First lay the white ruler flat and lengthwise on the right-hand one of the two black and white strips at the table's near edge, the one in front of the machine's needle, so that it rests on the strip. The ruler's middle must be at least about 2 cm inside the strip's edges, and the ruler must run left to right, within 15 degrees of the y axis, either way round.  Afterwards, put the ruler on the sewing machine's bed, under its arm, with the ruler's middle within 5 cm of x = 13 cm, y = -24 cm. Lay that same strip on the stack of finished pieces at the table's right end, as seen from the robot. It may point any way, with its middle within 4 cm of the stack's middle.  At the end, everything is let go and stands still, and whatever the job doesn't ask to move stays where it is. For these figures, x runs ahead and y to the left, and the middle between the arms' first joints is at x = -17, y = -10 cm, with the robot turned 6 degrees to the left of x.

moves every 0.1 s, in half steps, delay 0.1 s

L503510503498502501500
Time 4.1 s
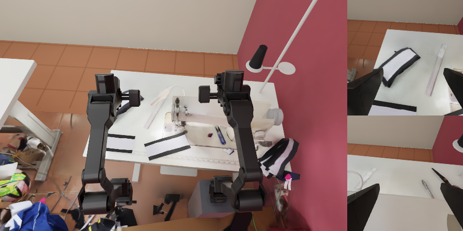C558 R547660386498561580600500503087 L446664381496565576600503503086

L510536509496508501500
L519570516493516503500
L529606519488522502500
L538630511486528503500
L542646499486532503500
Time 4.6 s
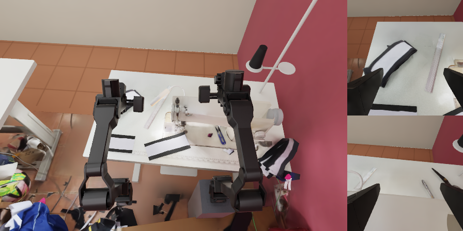C558 R547660386498561580600500503086 L450681384503570572600504492086

L545650483488534502500
L543646466487532501500
L541630456487530501500
L533606453491526499500
L525578458494520500500
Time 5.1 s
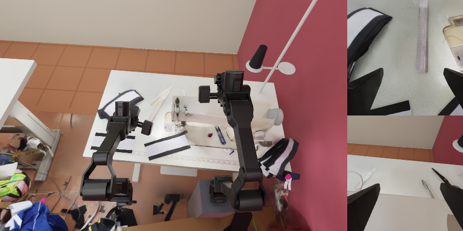C558 R547660386498561580600500503086 L460716376521577560594502465086

L515546473496512500500
L506518489
hold
hold
hold
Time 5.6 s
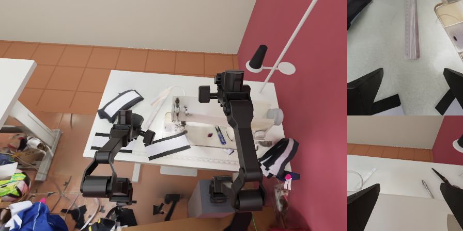C558 R547660386498561580600500503086 L463724371525579556591501458086

hold
L504504511502502499484
L510510520502502499484
L509510518500500500495
L509508518500500500490
L507510519500500500482
L507510519
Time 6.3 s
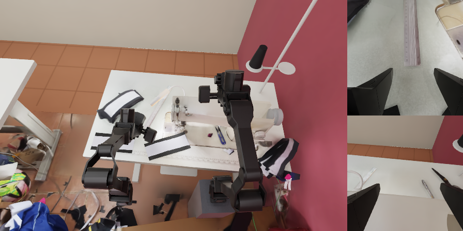C558 R547660386498561580600500503086 L465727375526579556590501457053

L504504511502500499506
L504504511502500499491
L505506513500500500492
L506506515
L505506513
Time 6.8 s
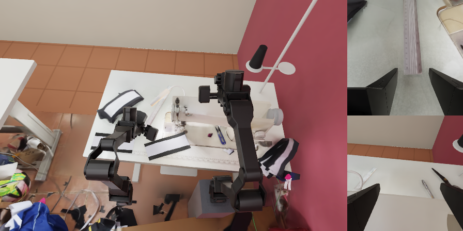C558 R547660386498561580600500503086 L466728378527578556590501456045

L504506511
L504506509
L504506509
L504504509
L504504509
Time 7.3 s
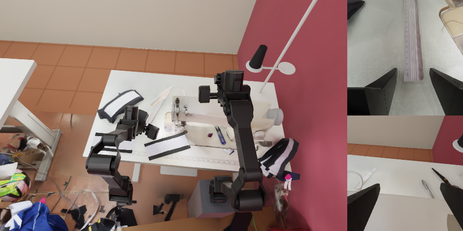C558 R547660386498561580600500503086 L467730380526578556590501456046

L503504507
L503504507
L503504507
L503504507
L501502508
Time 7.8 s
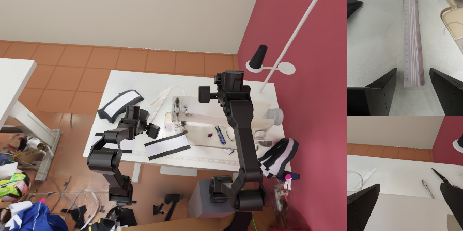C558 R547660386498561580600500503086 L468731382526578556590501456046

L501502504
L501502502
hold
L500504500
L499506498
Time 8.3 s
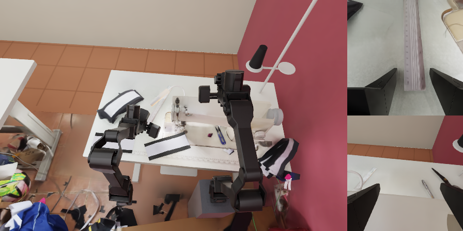C558 R547660386498561580600500503086 L468732383526578557590501456046

L499506498
L499508498
L501508497
L499506498
L499508496
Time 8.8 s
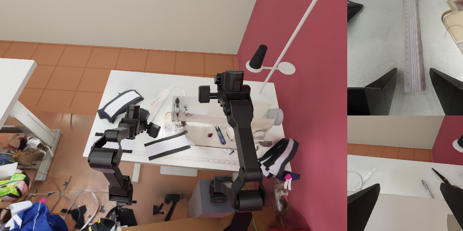C558 R547660386498561580600500503086 L468732384527577557590501456046

L499508496
L500508496
L500508496
L499508496
L499508496
L500506496
L500506496
L499508496
L499508496
L500508496
L500508496
L500508496
L499508496
L499506496
L500504496
L501504497498500501460
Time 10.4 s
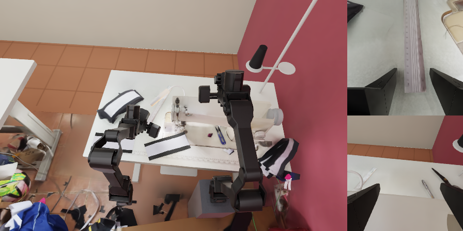C558 R547660386498561580600500503086 L468732384527577558590501456046

L499506496498500501460
L499502496498500501468
L500500500500500500478
L500500500500500500478
L500500500500500500478
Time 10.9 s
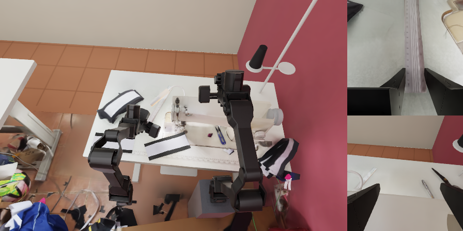C558 R547660386498561580600500503086 L468732384527578557590501456022

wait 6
L497494493
L494488485
L491490478493500503490
L489494476490500506490
L492496484491500505490
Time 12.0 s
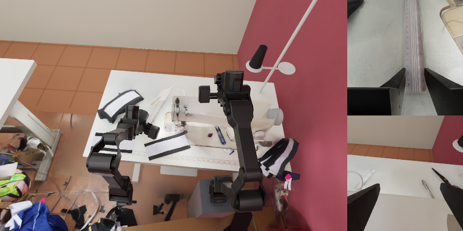C558 R547660386498561580600500503086 L467730380526580554590501456022

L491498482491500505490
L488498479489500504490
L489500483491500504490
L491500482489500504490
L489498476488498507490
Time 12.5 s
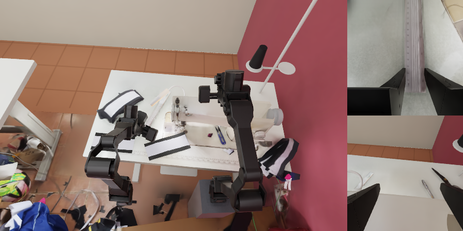C558 R547660386498561580600500503086 L465730375523586547590500456022

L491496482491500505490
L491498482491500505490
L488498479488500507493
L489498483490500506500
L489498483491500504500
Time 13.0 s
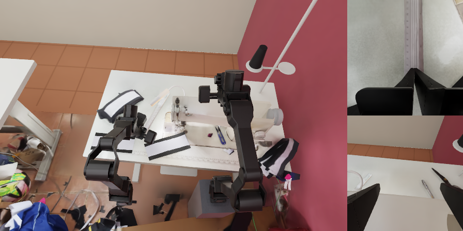C558 R547660386498561580600500503086 L462731369518591537590500456000

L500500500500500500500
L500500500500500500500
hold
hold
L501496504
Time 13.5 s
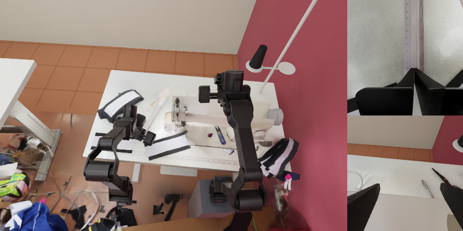C558 R547660386498561580600500503086 L461731367517593534590500456000

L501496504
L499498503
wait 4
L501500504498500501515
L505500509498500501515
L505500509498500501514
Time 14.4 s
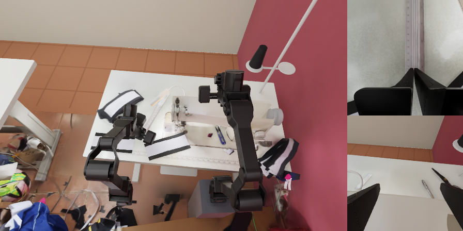C558 R547660386498561580600500503086 L462730369517592535590500456009

L504500505498500501513
L504500505498500501515
L505502507498500501508
L504502505
L504500505498500501515
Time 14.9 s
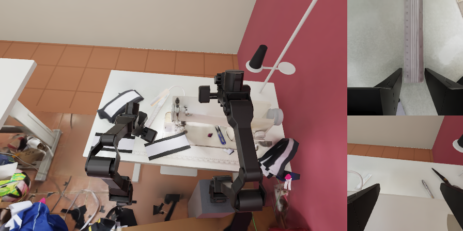C558 R547660386498561580600500503086 L463731370516593533590500456031

L504500505498500501515
L504502505499500503507
L503502503
L503504503
L502504506
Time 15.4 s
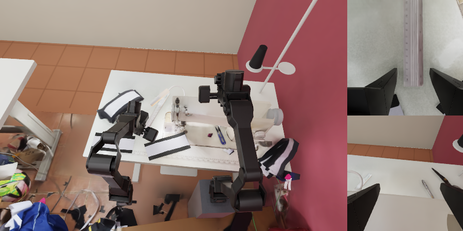C558 R547660386498561580600500503086 L464731372515593533590501456046

L502506506
L501504504
L501504502
hold
L500504500
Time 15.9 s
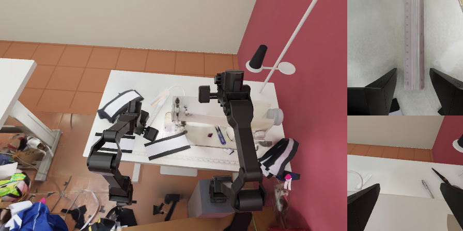C558 R547660386498561580600500503086 L464732373515593533590501456046

hold
L501504497
hold
hold
hold
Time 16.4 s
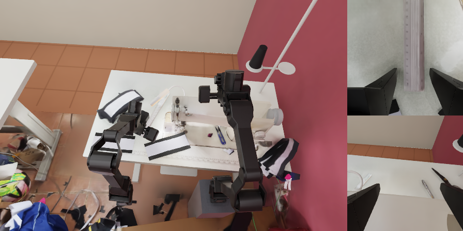C558 R547660386498561580600500503086 L464732373515593533590501456046

hold
L499502498
L500504500
hold
hold
hold
hold
L499500498
L499498498
L500498500500500500494
L500498500500500500494
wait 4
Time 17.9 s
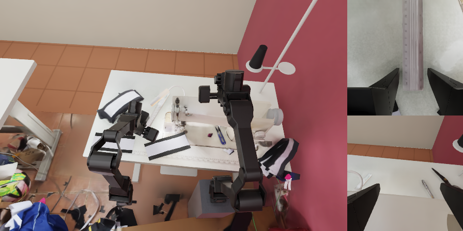C558 R547660386498561580600500503086 L464732372515593532590501456040

hold
L501500502500500500460
L501500502500500500460
L500500500500500500475
L498500501500500500478
L500500500500500500478
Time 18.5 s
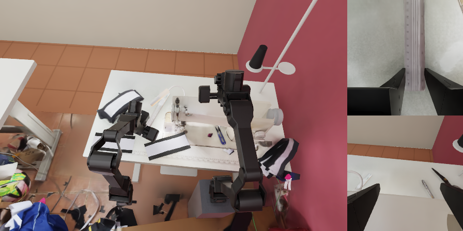C558 R547660386498561580600500503086 L464732372515593532590501456023

L500500500500500500478
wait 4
L499494498502500499490
L499486496506500498490
L500482494506500498490
L500480494507502497490
L499488496
hold
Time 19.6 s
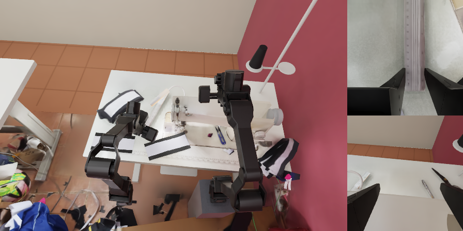C558 R547660386498561580600500503086 L464729371516592536590501456023

hold
hold
L489500494500504500490
L479498489500508500490
L475500484498510501490
L476500483499512503490
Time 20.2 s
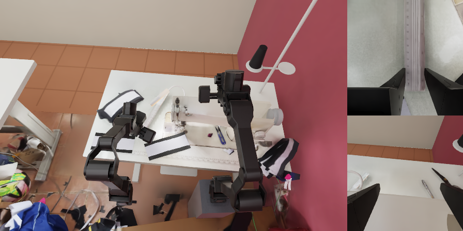C558 R547660386498561580600500503086 L461728370518592536588501453023

L482500488501508502490
L482500488500508500490
L480500486500510500490
L475500486500512500490
L475500484500512500490
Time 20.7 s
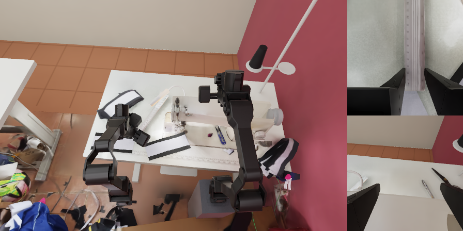C558 R547660386498561580600500503086 L456728367520592534584502446023

L483500489500508500490
L482500488500508500490
L481500484498508501490
L476498483501510502490
L476500483501512502490
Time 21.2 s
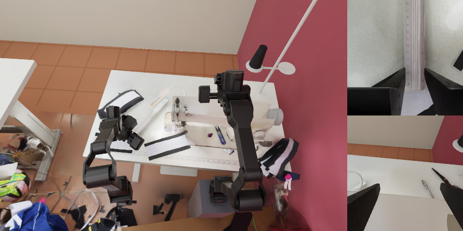C558 R547660386498561580600500503086 L451728363523592532579501439022

L483500489500510500490
L483500489500510500490
L480500486498510501490
L475500484498512501490
L475500486500512500490
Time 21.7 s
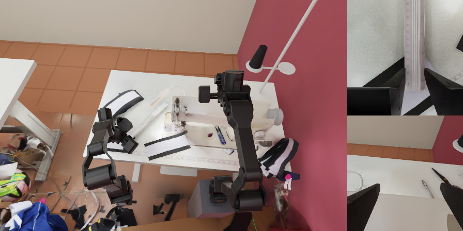C558 R547660386498561580600500503086 L445728360526592530574501432022

L484498491500508500490
L484498491500510500490
L480500488500514500490
L473500485501516502490
L475500486501516502490
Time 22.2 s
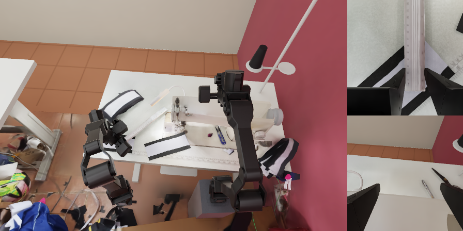C558 R547660386498561580600500503086 L440728356529592527566501425022

L476500488500516500490
L476500488500518500490
L473500487498520501490
L477500490500518500490
L477500490500518500490
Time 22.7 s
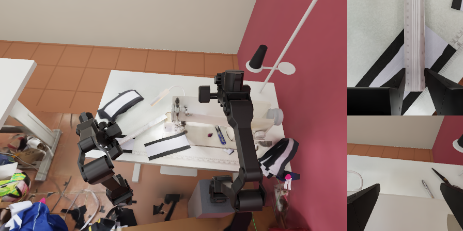C558 R547660386498561580600500503086 L434728353532592522554501416022

L477500490500522500490
L474498489501522502490
L479500489501518502490
L480500488498524501490
L478500487498532501490
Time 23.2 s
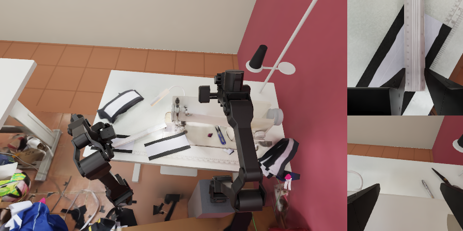C558 R547660386498561580600500503086 L428728351535592517539502408022

L498500490501536502490
L519502493501532502490
L523502498500522500490
L523500498500514500490
L525500499500512500490
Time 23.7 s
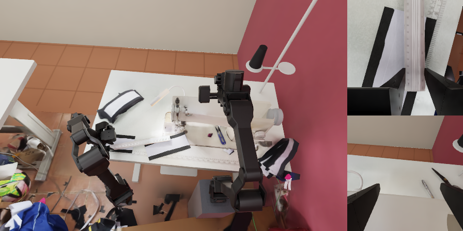C558 R547660386498561580600500503086 L429728349538592508515502401022

L530502501500512500490
L530502501498510501490
L522500500498508501490
L522500502
L526500501500502500490
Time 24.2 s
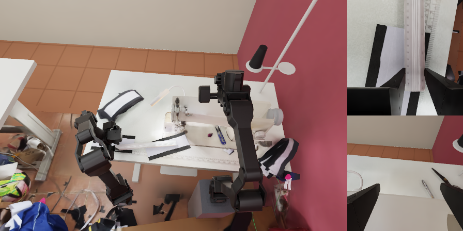C558 R547660386498561580600500503086 L436728348539592504507501400022

L530502501
L530502501499504498490
L524502501
L524500501
L527502503
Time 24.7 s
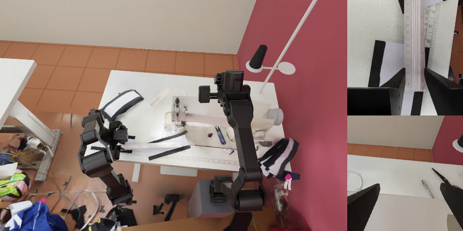C558 R547660386498561580600500503086 L443728349539592503504501400022

L529502504
L529502504
L525500503
L524502501
L524500501
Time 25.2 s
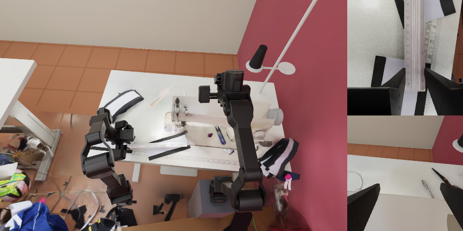C558 R547660386498561580600500503086 L449728350539592503504501400022

L524502501
L522500502502498499490
L520502501
L518502502
L513500501
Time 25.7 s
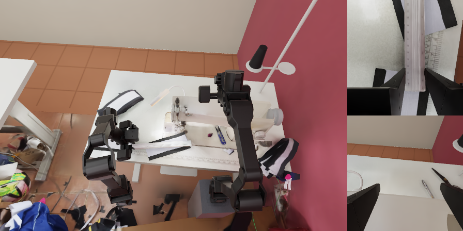C558 R547660386498561580600500503086 L454729350539592504505502400022

L513500499
L513500501
L513502501
L511500502
L509500501
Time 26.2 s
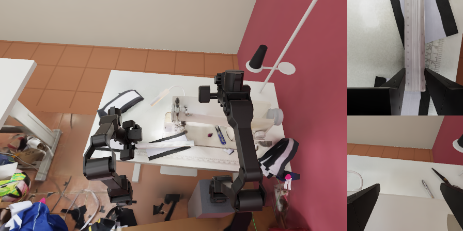C558 R547660386498561580600500503086 L458729350538592504505502400022

L509500501
L511500500
L511500500
L509500501
L509500501
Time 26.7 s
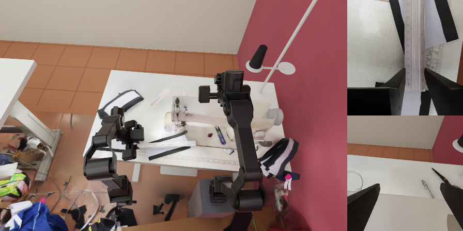C558 R547660386498561580600500503086 L460729351538592504505502400022

L509500501
L509500501
L509500501
L511502500
L506502500
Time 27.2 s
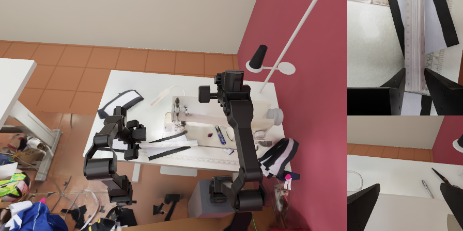C558 R547660386498561580600500503086 L462729351538592504505502400022

hold
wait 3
L498502501
L500506500
L500506500498498501490
L500508500
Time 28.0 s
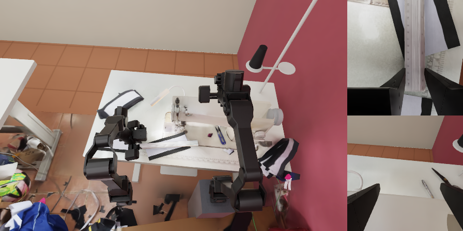C558 R547660386498561580600500503086 L463730351538592504506502400022

L500510500
L500506500
hold
hold
hold
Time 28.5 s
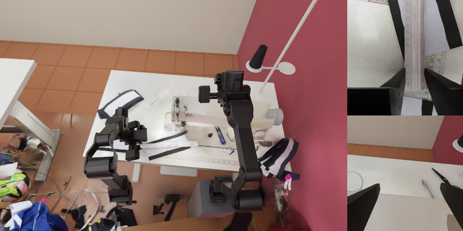C558 R547660386498561580600500503086 L463731351538592503506501400022

hold
L500500500501502502524
L500500500501500502524
L500498500500500500523
hold
L500486500
L500476500501500502500
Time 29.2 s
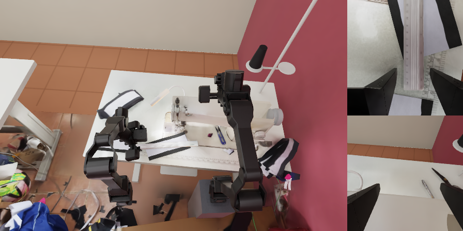C558 R547660386498561580600500503086 L463731351538593504506501400046

L501472502
L500484500
L500494500
hold
hold
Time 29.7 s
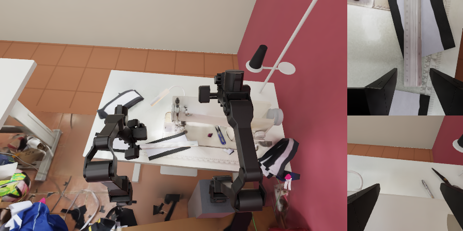C558 R547660386498561580600500503086 L463727351537593504506501400046

L500504500
L498508501499500503500
L498510501
L500510500
L499510498
L499508498
L500508500
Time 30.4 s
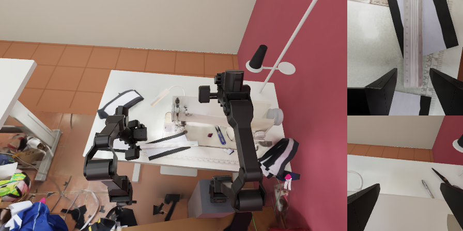C558 R547660386498561580600500503086 L462729351536593503506501400046

L498510501
L497510499501500502500
L499510498
L499506498
hold
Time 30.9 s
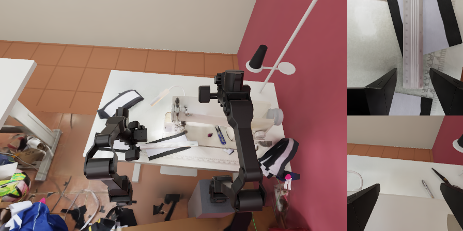C558 R547660386498561580600500503086 L462731350535593504506501400046

L500502500
L500504500
L500504500
hold
L500502500
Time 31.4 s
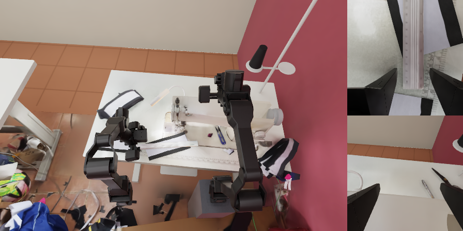C558 R547660386498561580600500503086 L462732350535593503506501400046

hold
hold
hold
hold
L501500502500500500460
L500502500498500501460
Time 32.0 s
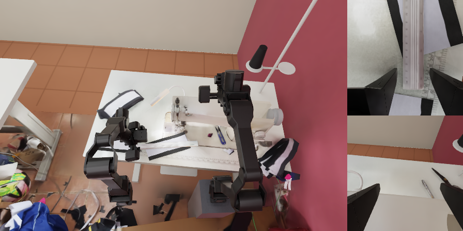C558 R547660386498561580600500503086 L462732350535593503506501400039

L500500500500500500469
L500500500500500500478
L500500500500500500478
L500500500500500500478
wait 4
L502490499500498496490
L504478499501498491490
L512480493502490493490
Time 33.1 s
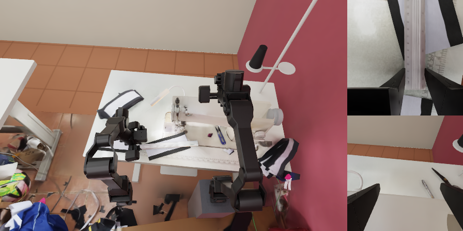C558 R547660386498561580600500503086 L462731350537593504507502400023

L521490488500482496490
L527496486499478498490
L520496490499484498490
L519498488499484498490
L521496488502482499490
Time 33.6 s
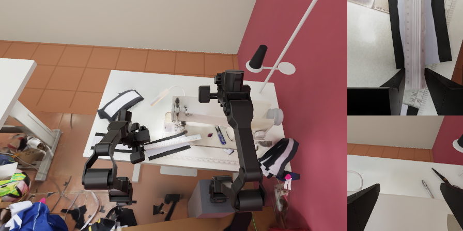C558 R547660386498561580600500503086 L467729348538592509520501402023

L527496486500478500490
L521496488499482498490
L523498487499482498490
L524498489502482499490
L527498487499480498490
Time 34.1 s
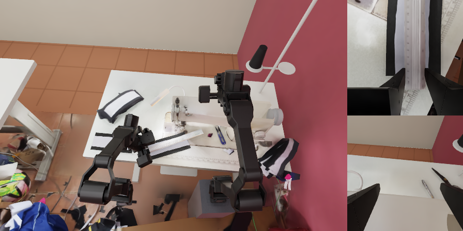C558 R547660386498561580600500503086 L473728345537592515535501406023

L524498489499480498490
L525498488499482498490
L526498490500480500490
L528500489500482500490
L526498490499480498490
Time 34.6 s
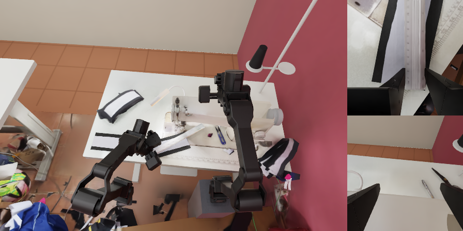C558 R547660386498561580600500503086 L479727342534592521551501414023

L517500494499488498490
L519498495500488500490
L523498493500486500490
L528500489499482498490
L527500492499482498490
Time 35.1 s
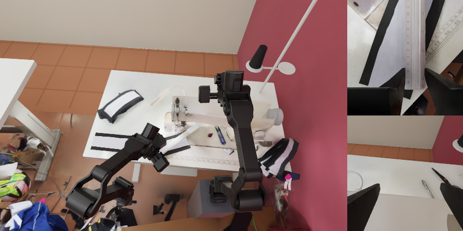C558 R547660386498561580600500503086 L485727340531592525562501421023

L521500494500486500490
L522500496500486500490
L526498494500486500490
L528498494499484498490
L528498496499484498490
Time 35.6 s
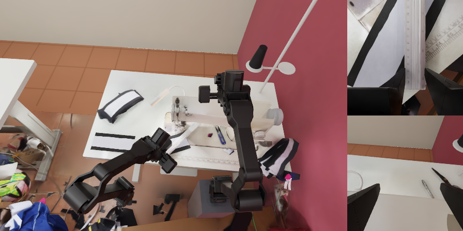C558 R547660386498561580600500503086 L491727338527592529571501430023

L525500497500484500490
L526498496500486500490
L526500496500484500490
L529498497499484498490
L529498497499484498490
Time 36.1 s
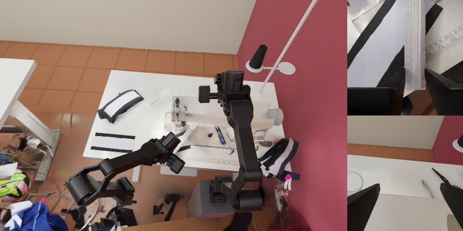C558 R547660386498561580600500503086 L498727337523592532580501439023

L528498496500484500490
L529498497500486500490
L529500497500486500490
L530500499499484498490
L530498499500484500490
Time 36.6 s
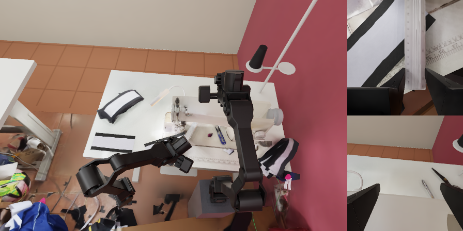C558 R547660386498561580600500503086 L505727336519592535587501450023

L528498500500484500490
L527500498500486500490
L529500497499486498490
L530500499499484498490
L530500499500484500490
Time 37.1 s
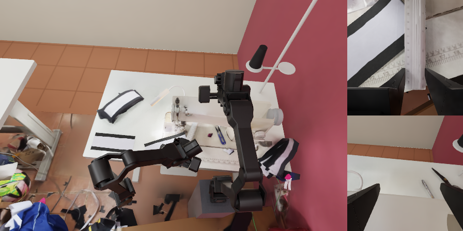C558 R547660386498561580600500503086 L512727336514592537592501462023

L523500500498488501490
L523498500500488500490
L526500501500486500490
L530500501500484500490
L530500499498484501490
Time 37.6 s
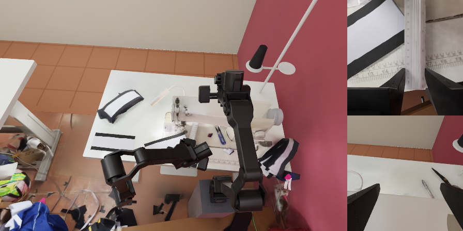C558 R547660386498561580600500503086 L518728336509592539596501473023

L518498502499490498490
L517500500499490498490
L524502501500488500490
L530500501500484500490
L526500501500484500490
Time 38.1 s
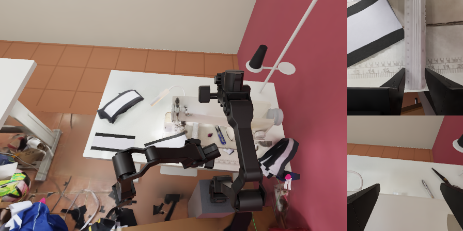C558 R547660386498561580600500503086 L524728336505592539599501484023

L515500501500492500490
L515500501500492500490
L517502500498490501490
L522500500500490500490
L517500500500490500490
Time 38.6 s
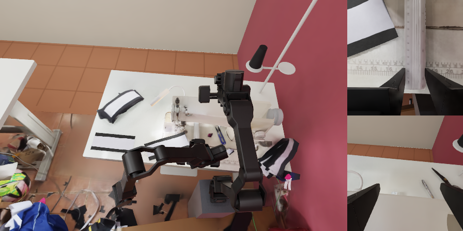C558 R547660386498561580600500503086 L529728336501592539600501494023

L515500501500492500490
L515500501500492500490
L511500500500494500490
L509502501498494501490
L511502500498494501490
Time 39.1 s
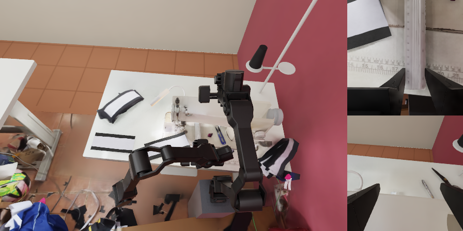C558 R547660386498561580600500503086 L532729336499592539600502500023

L511502500500494500490
L509502501
L509504501499496498490
L509504501497496499490
L508504499498494501490
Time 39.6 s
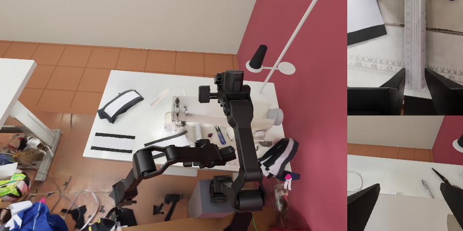C558 R547660386498561580600500503086 L535730336497592539600501504023

L504506500
L503508501
L501508502497500499490
L500508500
L500508500
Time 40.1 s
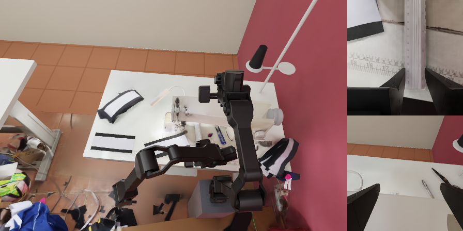C558 R547660386498561580600500503086 L535731336496593537600501506023

L500508500
hold
hold
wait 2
L499500498498500501520
L500498500500500500520
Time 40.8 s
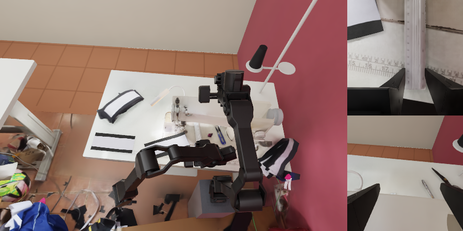C558 R547660386498561580600500503086 L535732336496593537600501506023

L500498500500500500519
hold
L499486498
L500474494
L500476496
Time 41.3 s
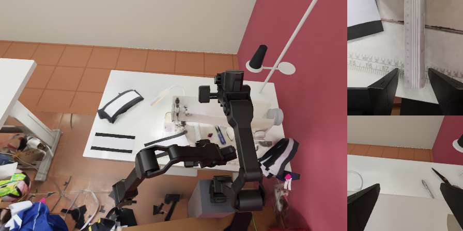C558 R547660386498561580600500503086 L535731336496593537600502506042

L500476496
L500472494
L500476496
L501488497
hold
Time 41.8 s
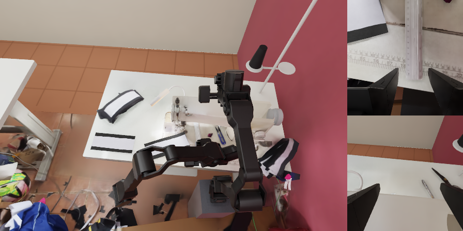C558 R547660386498561580600500503086 L535726335496593536600502506042

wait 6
L494496502
L479486506500502500500
L459472509500506500500
L440462510498508501500
L422454509498510501500
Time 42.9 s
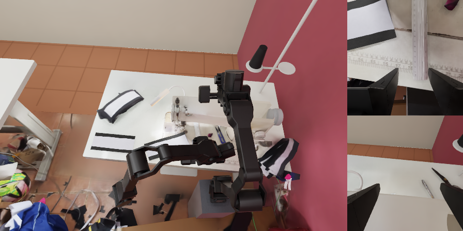C558 R547660386498561580600500503086 L530721336497593537600501504042

L410454505500512500500
L400458502502512499500
L393468494500512500500
L393476490500514500500
L402486484502514499500
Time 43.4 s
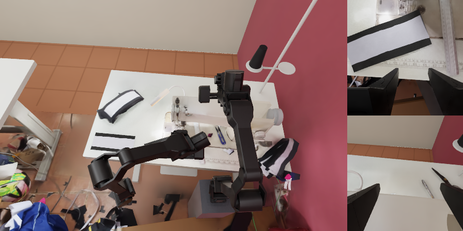C558 R547660386498561580600500503086 L506710337502593537600500494042

L411494481504512500500
L422502481503510501500
L435506482503508501500
L454508486503508501500
L474506489
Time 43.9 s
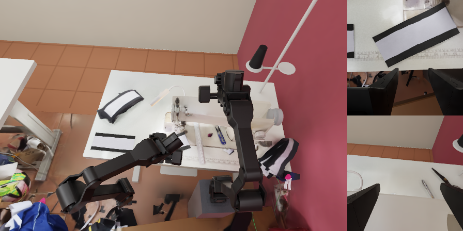C558 R547660386498561580600500503086 L487709333505592538599501485042

L490504495
L497502499
hold
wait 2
L496500501
L491498505500498500500
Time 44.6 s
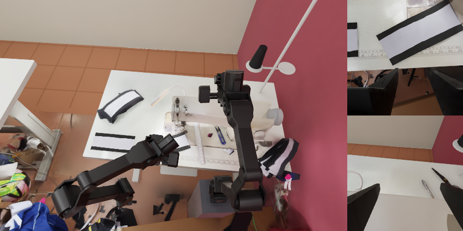C558 R547660386498561580600500503086 L484709332505592539599501484042

L482498513497496499500
L471496520497492499500
L463494525497492499500
L454492526500490500500
L447490529500488500500
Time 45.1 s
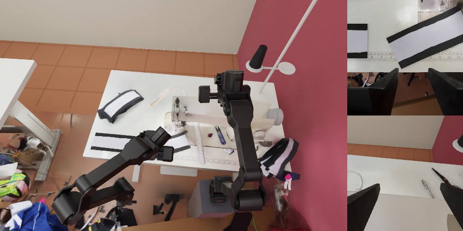C558 R547660386498561580600500503086 L478709336504593537599500490042

L440490527499486498500
L433488526501486497500
L429488521502486499500
L424486519504486499500
L423486512504486499500
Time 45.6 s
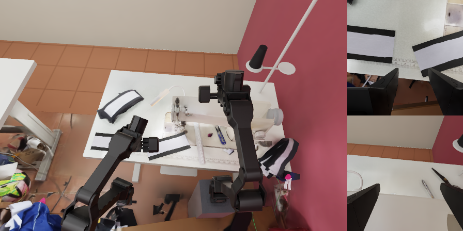C558 R547660386498561580600500503086 L461706343500592538600499502042

L423484506506486500500
L425484499507486502500
L428486496508486503500
L434486491508488503500
L439486487506488504500
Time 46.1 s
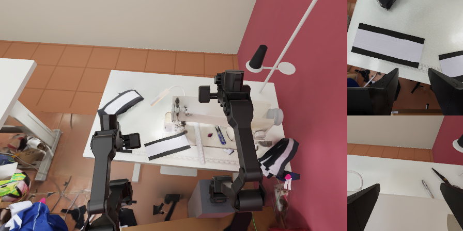C558 R547660386498561580600500503086 L442702343495590543599498515042

L447486486506490504500
L454488486507490506500
L463490488506492504500
L474494489503494503500
L487496494
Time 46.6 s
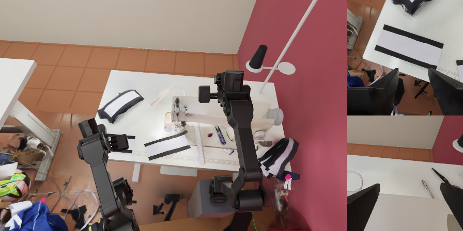C558 R547660386498561580600500503086 L431700340488588546597501524042

L495498498
hold
hold
hold
hold
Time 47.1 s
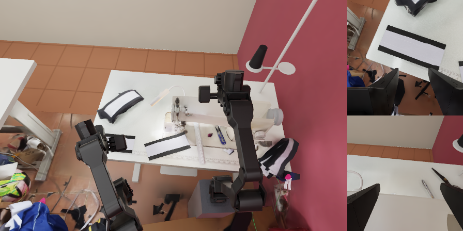C558 R547660386498561580600500503086 L429699339487588547597501524042

R493504492496500501500
R473518474490500506500
R449532445481500512500
R434546416472502515500
R433554393465504514500
R444556376461506509500
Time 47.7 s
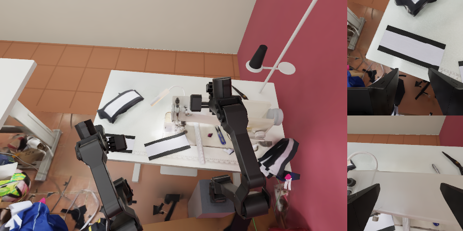C558 R536667373493572569600508502086 L429699339487588547597501524042

R460554368462506502500
R482548370468508495500
R500538384475508490500
R515528404480506488500
R520518430488506490500
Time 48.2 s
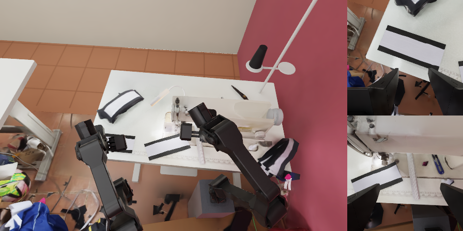C558 R530678342498588547600505494086 L429699339487588547597501524042

R514510458493504492500
R506504483
hold
hold
hold
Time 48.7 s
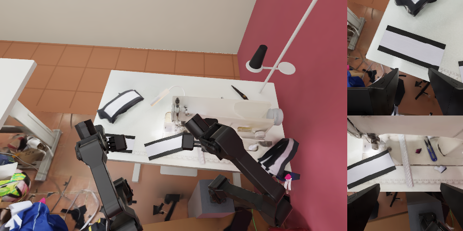C558 R532680335503590543600501491086 L429699339487588547597501524042

hold
R499500503
R491504505499504503500
R483510511496512506500
R475518514492518507500
R468524517492524507500
R460532520490528508500
R456538519490532508500
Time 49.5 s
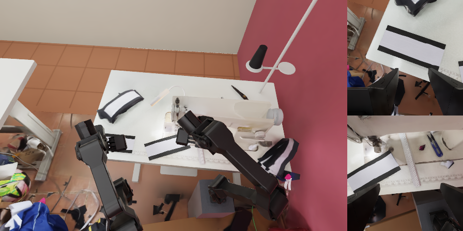C558 R527684338504592539597505478086 L429699339487588547597501524042

R451544519488538509500
R451550517488542509500
R450556515490544508500
R449562513490544506500
R450566509489544504500
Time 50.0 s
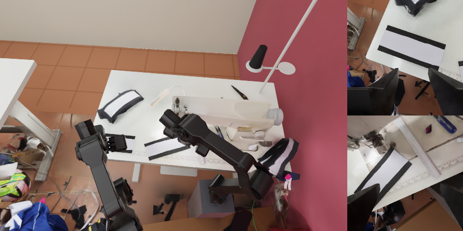C558 R515696342509596528584508446086 L429699339487588547597501524042

R455568506491546504500
R460570501492546501500
R463570499493544498500
R467568498495542498500
R472564494497538497500
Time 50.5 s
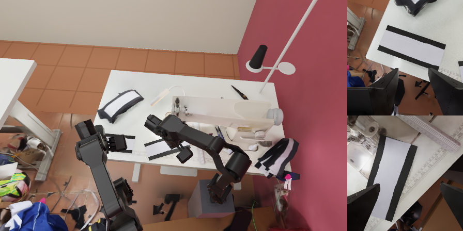C558 R504713343517597516557504418086 L429699339487588547597501524042

R477558492497534497500
R484550491497530497500
R488542492499524496500
R491532493499518498500
R496520495499510498500
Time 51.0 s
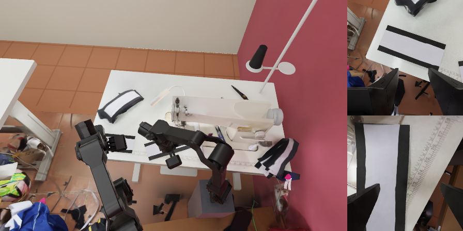C558 R500726341523597510534501406086 L429699339487588547597501524042

R499508498
hold
hold
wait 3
R500502500500500500483
R499506503500500500483
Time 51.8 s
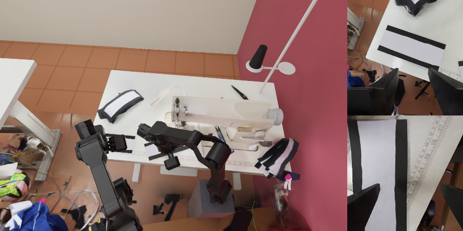C558 R499728340523597509531501405081 L429699339487588547597501524042

R501508502500500500478
R501506504500500500491
R501506504501500502474
R501508504501500502493
R501510504500500500485
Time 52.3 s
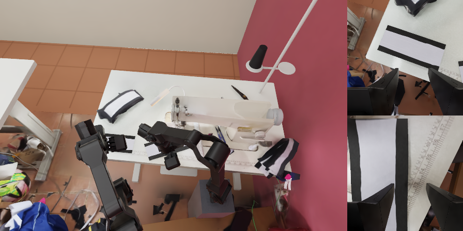C558 R500729341523597509531501405036 L429699339487588547597501524042

R501508502
R501510502500500500495
R501510502500500500506
R501510502
R501508502
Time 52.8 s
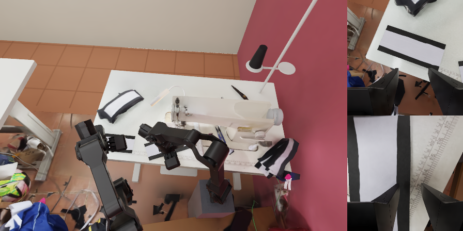C558 R500732342523597509531501405030 L429699339487588547597501524042

R503506501
R501504502
R500504500
hold
R502502499
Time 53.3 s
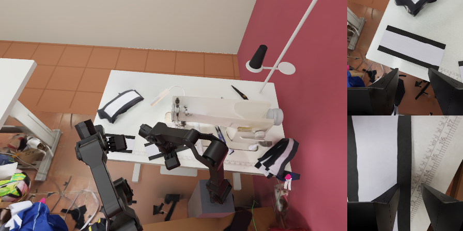C558 R500733342523597509531501405030 L429699339487588547597501524042

R501504497
R502504499
R502504499
R502504499
R501504497
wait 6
R500502500500500500470
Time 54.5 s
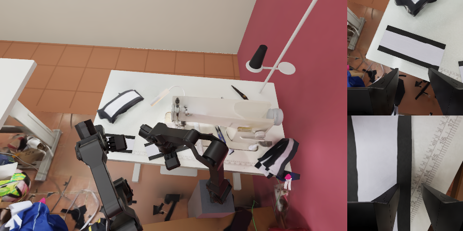C558 R500733342523597509531501405030 L429699339487588547597501524042

R500502500500500500470
R503504497499500498484
R501504497499500498494
R502502499498500501494
R502502499498500501494
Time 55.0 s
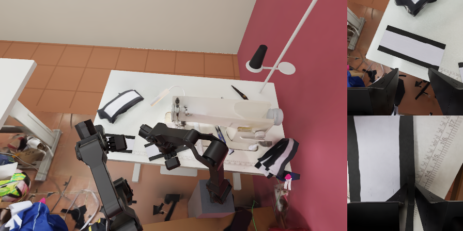C558 R500733342523597510532502405007 L429699339487588547597501524042

R501504497
R501504497
hold
R501504497
R501504497
R501504497
R501504497
R501504497
R501504497
R501504497
R501504497
R501504497
R501504497
R501504497
R501492497504502500494
R502480495511504502494
R502472495517506504494
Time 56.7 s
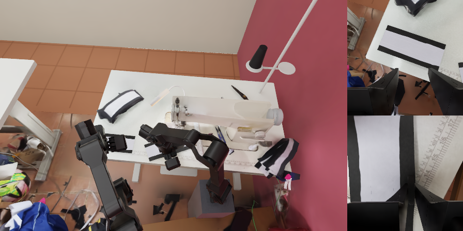C558 R500732342522597511531503405007 L429699339487588547597501524042

R500470496517506504494
R499476496512504504494
R499476498508506503494
R501474497508506503494
R501470497510506503494
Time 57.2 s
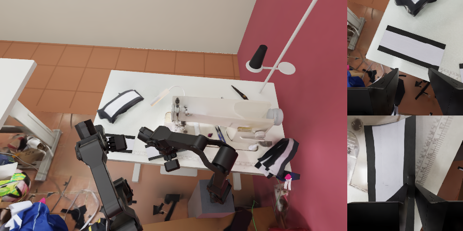C558 R500726341520596520526515405007 L429699339487588547597501524042

R499468498510506503494
R499468498508506503494
R499474498508506503494
R500476500505506502494
R500472500503506501494
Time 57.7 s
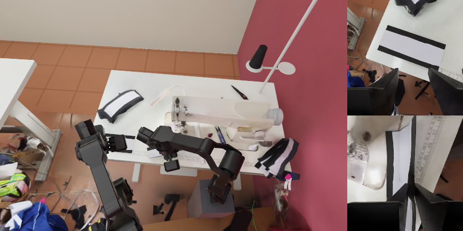C558 R500719340519595526521522405007 L429699339487588547597501524042

R500468500503506503494
R502468499503506501494
R499470498503506501494
R501468497503506501494
R502468499503508503494
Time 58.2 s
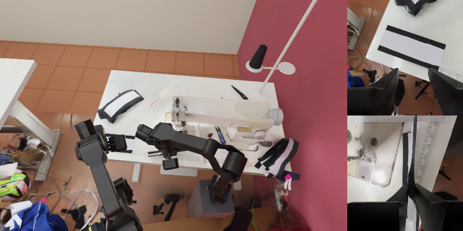C558 R500712340519594527516524404006 L429699339487588547597501524042

R500478500
R503482501501504502494
R508478499501504502494
R511472500503506503494
R512470498503506501494
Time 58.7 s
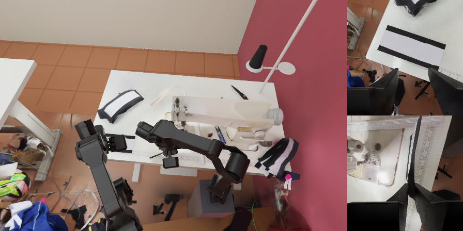C558 R501706340519594527511525404006 L429699339487588547597501524042

R513470499503508501494
R511474500503506501494
R517486500
R525492499
R532498499502502499494
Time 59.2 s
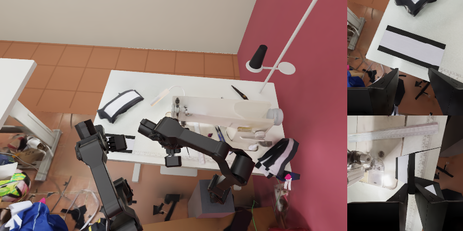C558 R505701339520594528506527404006 L429699339487588547597501524042

R530498499
R529498497502502499494
R529496497
R530496499
R520498501
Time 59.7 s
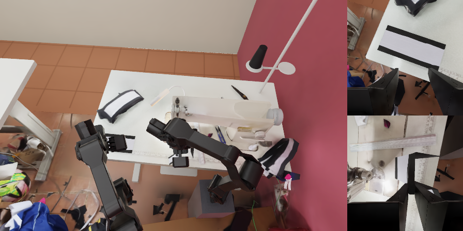C558 R512700339520594529505528404006 L429699339487588547597501524042

R521498498502502499494
R525498499
R532498499
R530500499
R529500497502502499494
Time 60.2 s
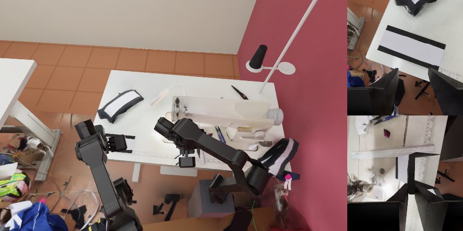C558 R518699339521593529504529404006 L429699339487588547597501524042

R529498497
R530498499
R522498500
R523498498
R525498499502502499494
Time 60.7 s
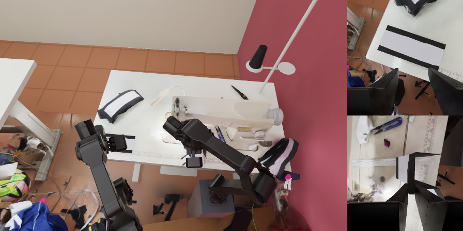C558 R525699338521593530503530405006 L429699339487588547597501524042

R532500499
R530500499
R530498499
R529498497502500499494
R531498497
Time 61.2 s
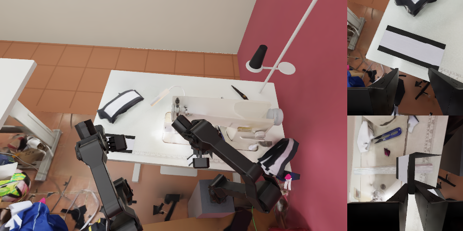C558 R532699338522593530502530405006 L429699339487588547597501524042

R523500498
R522500500
R525498499503500501494
R530498499
R530498499
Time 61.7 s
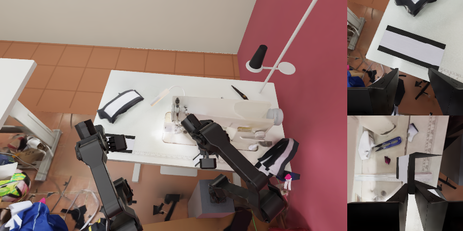C558 R539698338522592531502532405006 L429699339487588547597501524042

R530498499
R530498499502500499494
R530498499
R521500498
R521498498502498499494
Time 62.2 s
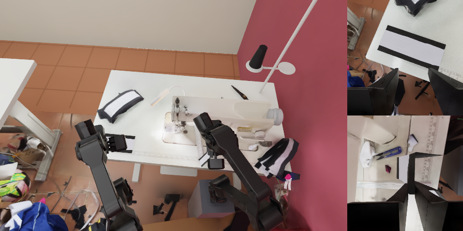C558 R546698337522592532502532405006 L429699339487588547597501524042

R525498499
R530498499500496500494
R530498499
R530498499502496499494
R530498499
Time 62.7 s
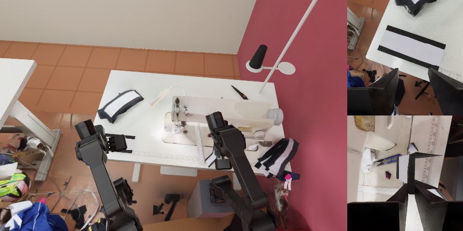C558 R553697337522592533504533406006 L429699339488588547597501524042

R530498499
R522500500500498500494
R522498500502496499494
R525498499502494499494
R530498499500494500494
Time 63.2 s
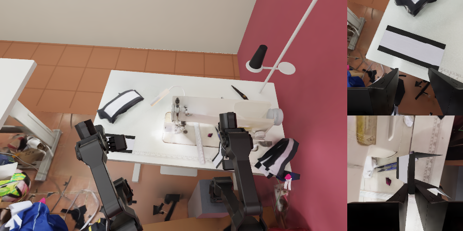C558 R559697337521592534506533406006 L429699339488588547597501524042

R530498499500494500494
R528496500502494499494
R528496500502494499494
R530496499
R523498500500496500494
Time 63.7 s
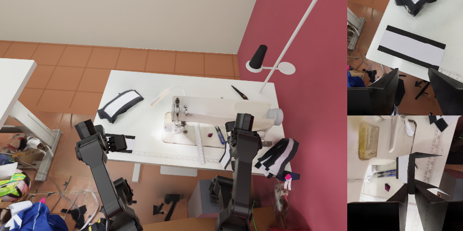C558 R567697337520592535511533406006 L429699339488588547597501524042

R522498502502494499494
R526498501502492499494
R530496499500492500494
R528496500501492502494
R529496502502492499494
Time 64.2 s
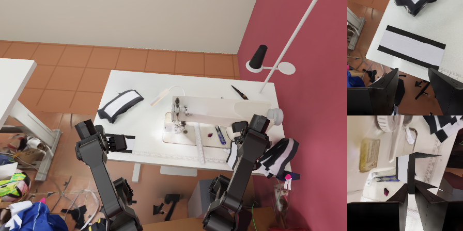C558 R573696337518592536515534407006 L429699339488588547597501524042

R530496501502492499494
R530496499500492500494
R522498500
R522498500500494500494
R526498501502494499494
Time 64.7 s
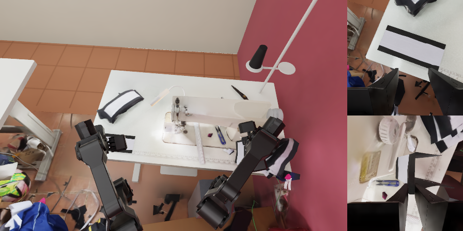C558 R580696337515592537520534408006 L429699339488588547597501524042

R530496501502492499494
R529498504500492500494
R530498501500492500494
R530496501502492499494
R530496501502492499494
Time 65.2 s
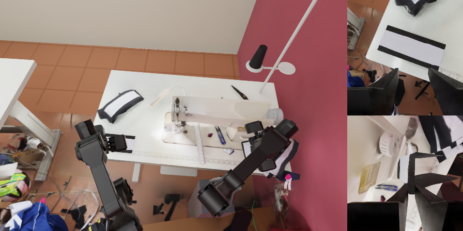C558 R587695337512591539526535410006 L429699339488588547597501524042

R520498503500494500494
R520500503500494500494
R525498503502492499494
R529498504502490499494
R530498506502492499494
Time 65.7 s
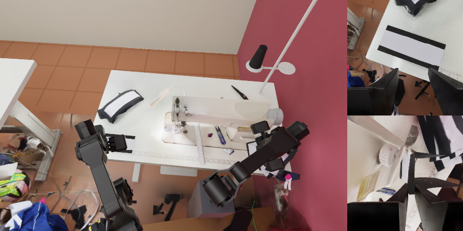C558 R593695337510591540531535412006 L429699339488588547597501524042

R532498505500492500494
R531498503500492500494
R529498504499492498494
R520500503499494498494
R521500505502494499494
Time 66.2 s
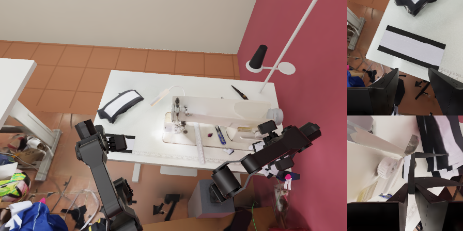C558 R600695338507591540537535414006 L429699339488588547597501524042

R526500505502492499494
R528500506500490500494
R530500506500490500494
R530500506500492500494
R528500506502492499494
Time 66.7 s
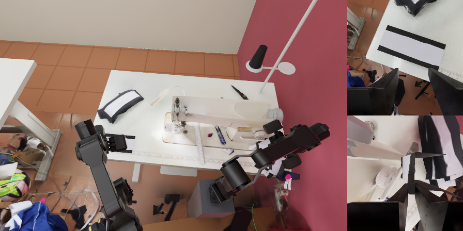C558 R607696340504591541543536417006 L429699339488588547597501524042

R526500507502492499494
R521500505500494500494
R521500505500494500494
R519500504500494500494
R519500504500494500494
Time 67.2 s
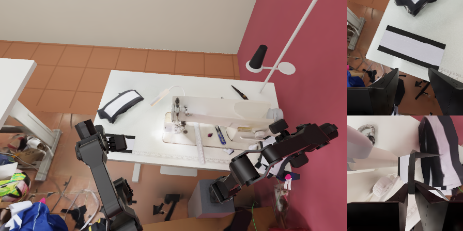C558 R613696341501591542548536420006 L429699339488588547597501524042

R517500504500494500494
R515498505
R512500504502496499494
R512500504502496499494
R511500502
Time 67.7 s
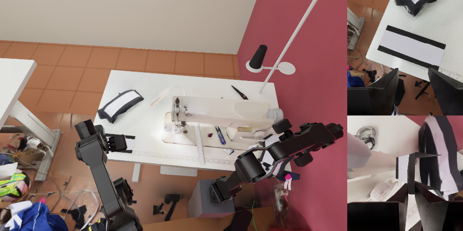C558 R616696342499591542551537422006 L429699339488588547597501524042

R511498502500496500494
R510498503
R510500503500496500494
R508500503
R509500501
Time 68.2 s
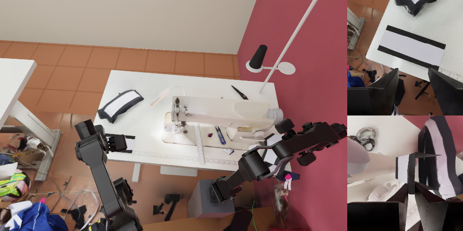C558 R619696343498591542553537424006 L429699339488588547597501524042

R510500503500496500494
R510500503
R510500503
R509498501502498499494
R510500503
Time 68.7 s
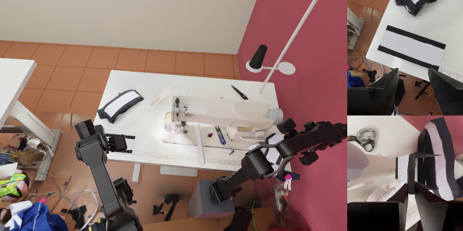C558 R621696343496591542555537425006 L429699339488588547597501524042

R507500502500498500494
hold
hold
hold
hold
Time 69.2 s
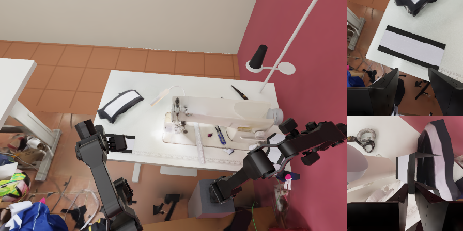C558 R622696343496591542555537425006 L429699339488588547597501524042

hold
R512502498502498489494
R524506495503496480494
R526508494504496477494
R528508494504498477494
R528510494504498477494
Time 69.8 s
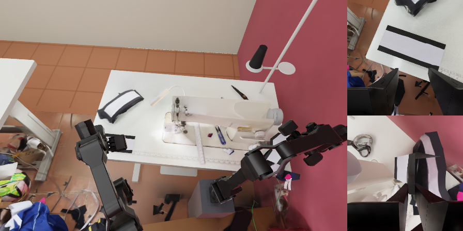C558 R626698343506589544561532427006 L429699339488588547597501524042

R528508496504498477494
R526510494503498480494
R526512494504500483494
R526512494505502485494
R525510493505502485494
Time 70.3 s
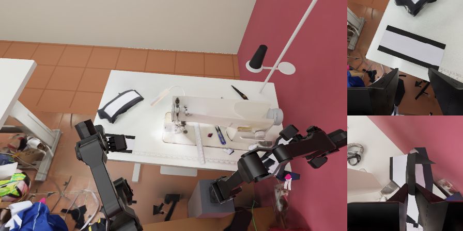C558 R633700341521585547567523429006 L429699339488588547597501524042

R523512493505502485494
R523514493504502488494
R524514495504504488494
R526512494506504487494
R524512495506502487494
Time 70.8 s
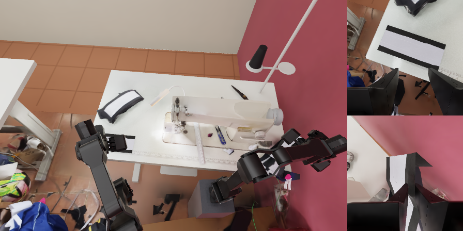C558 R639703340533580550568517428006 L429699339488588547597501524042

R519514493502504489494
R517516494503506490494
R516514496503506492494
R512512498502506493494
R506514498500508496494
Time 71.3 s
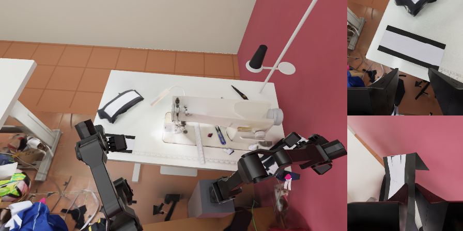C558 R644706339542575551566513426006 L429699339488588547597501524042

R501516497499510498494
R499514496499512498494
R499512498499510498494
R501512497499510498494
R501510497501508497494
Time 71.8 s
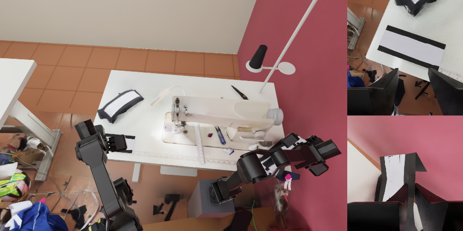C558 R645709338548574547560511421006 L429699339488588547597501524042

R499508498
R497508499499504498494
R497508499499508498494
R499510498499508498494
R499510498499508498494
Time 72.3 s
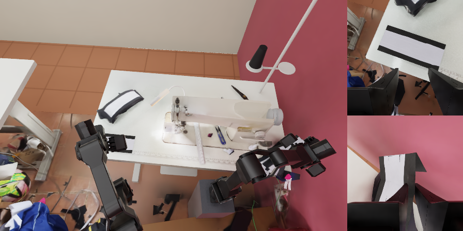C558 R645712338552573544556510417006 L429699339488588547597501524042

R499508498499508498494
R499510498500508500494
R499510498500508500494
R497510499500508500494
R499510498499508498494
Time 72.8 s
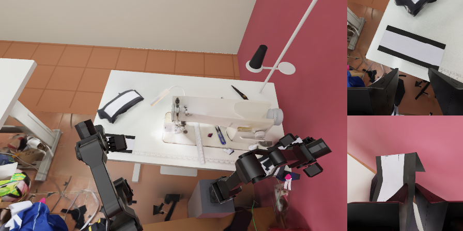C558 R645714337556573540551509414006 L429699339488588547597501524042

R499508498
R499504498
hold
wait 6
R492506497492496512494
R484510491483492524494
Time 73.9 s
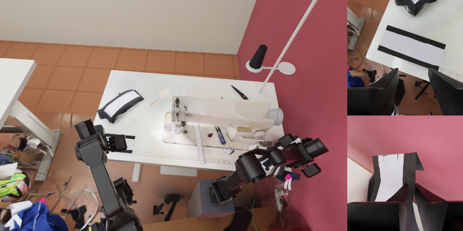C558 R645715337557573538548508413006 L429699339488588547597501524042

R481510490478490528494
R484512491481490524494
R492508495487494516494
R492508495490494512494
R492508495489494511494
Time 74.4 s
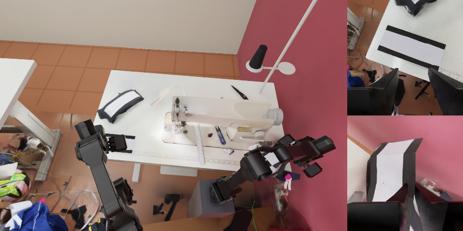C558 R641718335539587530553506415006 L429699339488588547597501524042

R490510495488494513494
R492508497491496510494
R495506498494496507494
R495506498494496507494
R495506498494496507494
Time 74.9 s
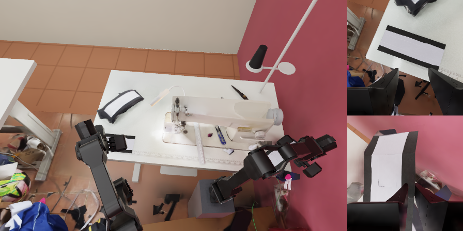C558 R639720334530592525555504417006 L429699339488588547597501524042

R495506498494496507494
R495506498493496505494
R497506497493496505494
R497506499495496504494
R497504497495496504494
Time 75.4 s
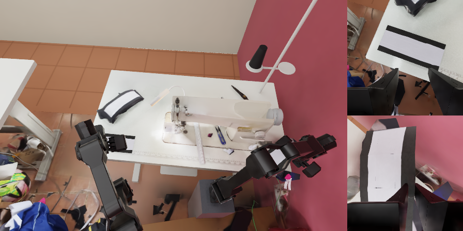C558 R637722333524595520558503419006 L429699339488588547597501524042

R495506498494498507494
R493508498494498507494
R495508498494496507494
R495506498493496505494
hold
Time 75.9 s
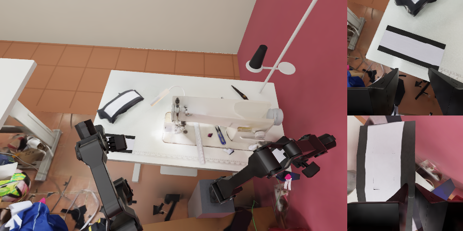C558 R636723333518597516560502420006 L429699339488588547597501524042

hold
hold
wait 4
R500500500500500500524
R499500498500500500524
R500498500500500500521
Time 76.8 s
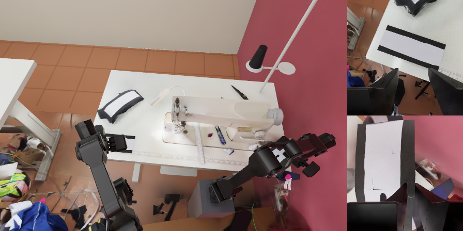C558 R636724333518597515560501420020 L429699339488588547597501524042

hold
R497488499500500500510
R496476495500500500510
R497468493500500500505
R497470493
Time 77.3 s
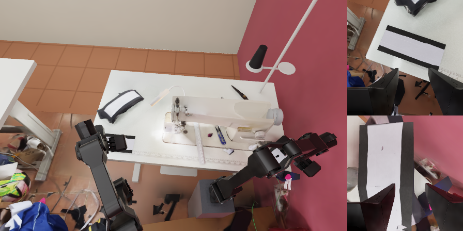C558 R635721332518597515560501420041 L429699339488588547597501524042

R496470495
R497482497
R499480496500500500511
R498476494500500500511
R498470494
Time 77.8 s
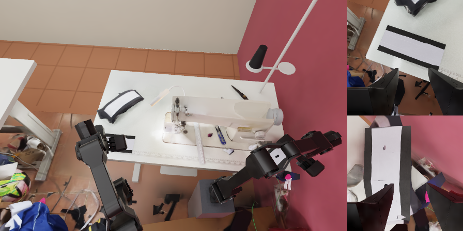C558 R635715331517597515560501420049 L429699339488588547597501524042

R495470493
R495470493
R497482497
R500492500
hold
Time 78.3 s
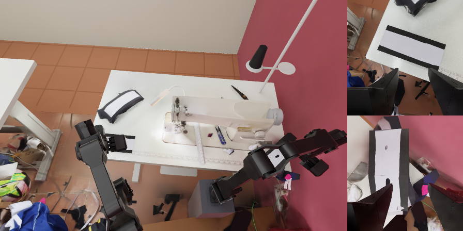C558 R634709330517597515560501420050 L429699339488588547597501524042

hold
hold
hold
hold
hold
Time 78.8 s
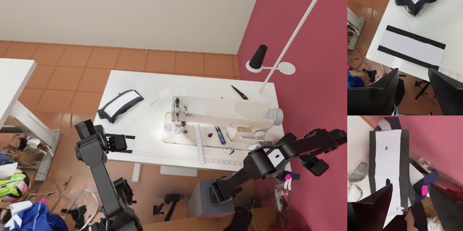C558 R634709330518597515560501420050 L429699339488588547597501524042

hold
hold
hold
hold
hold
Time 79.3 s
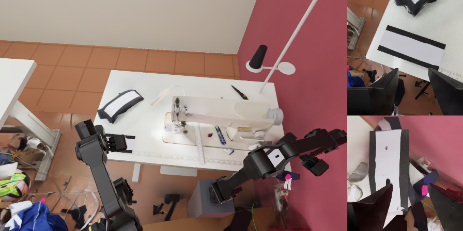C558 R634709330518597515560501420050 L429699339488588547597501524042

hold
hold
hold
hold
hold
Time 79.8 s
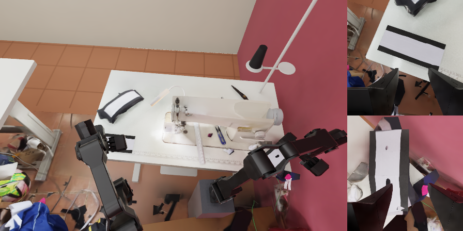C558 R634709330518597515560501420050 L429699339488588547597501524042

done
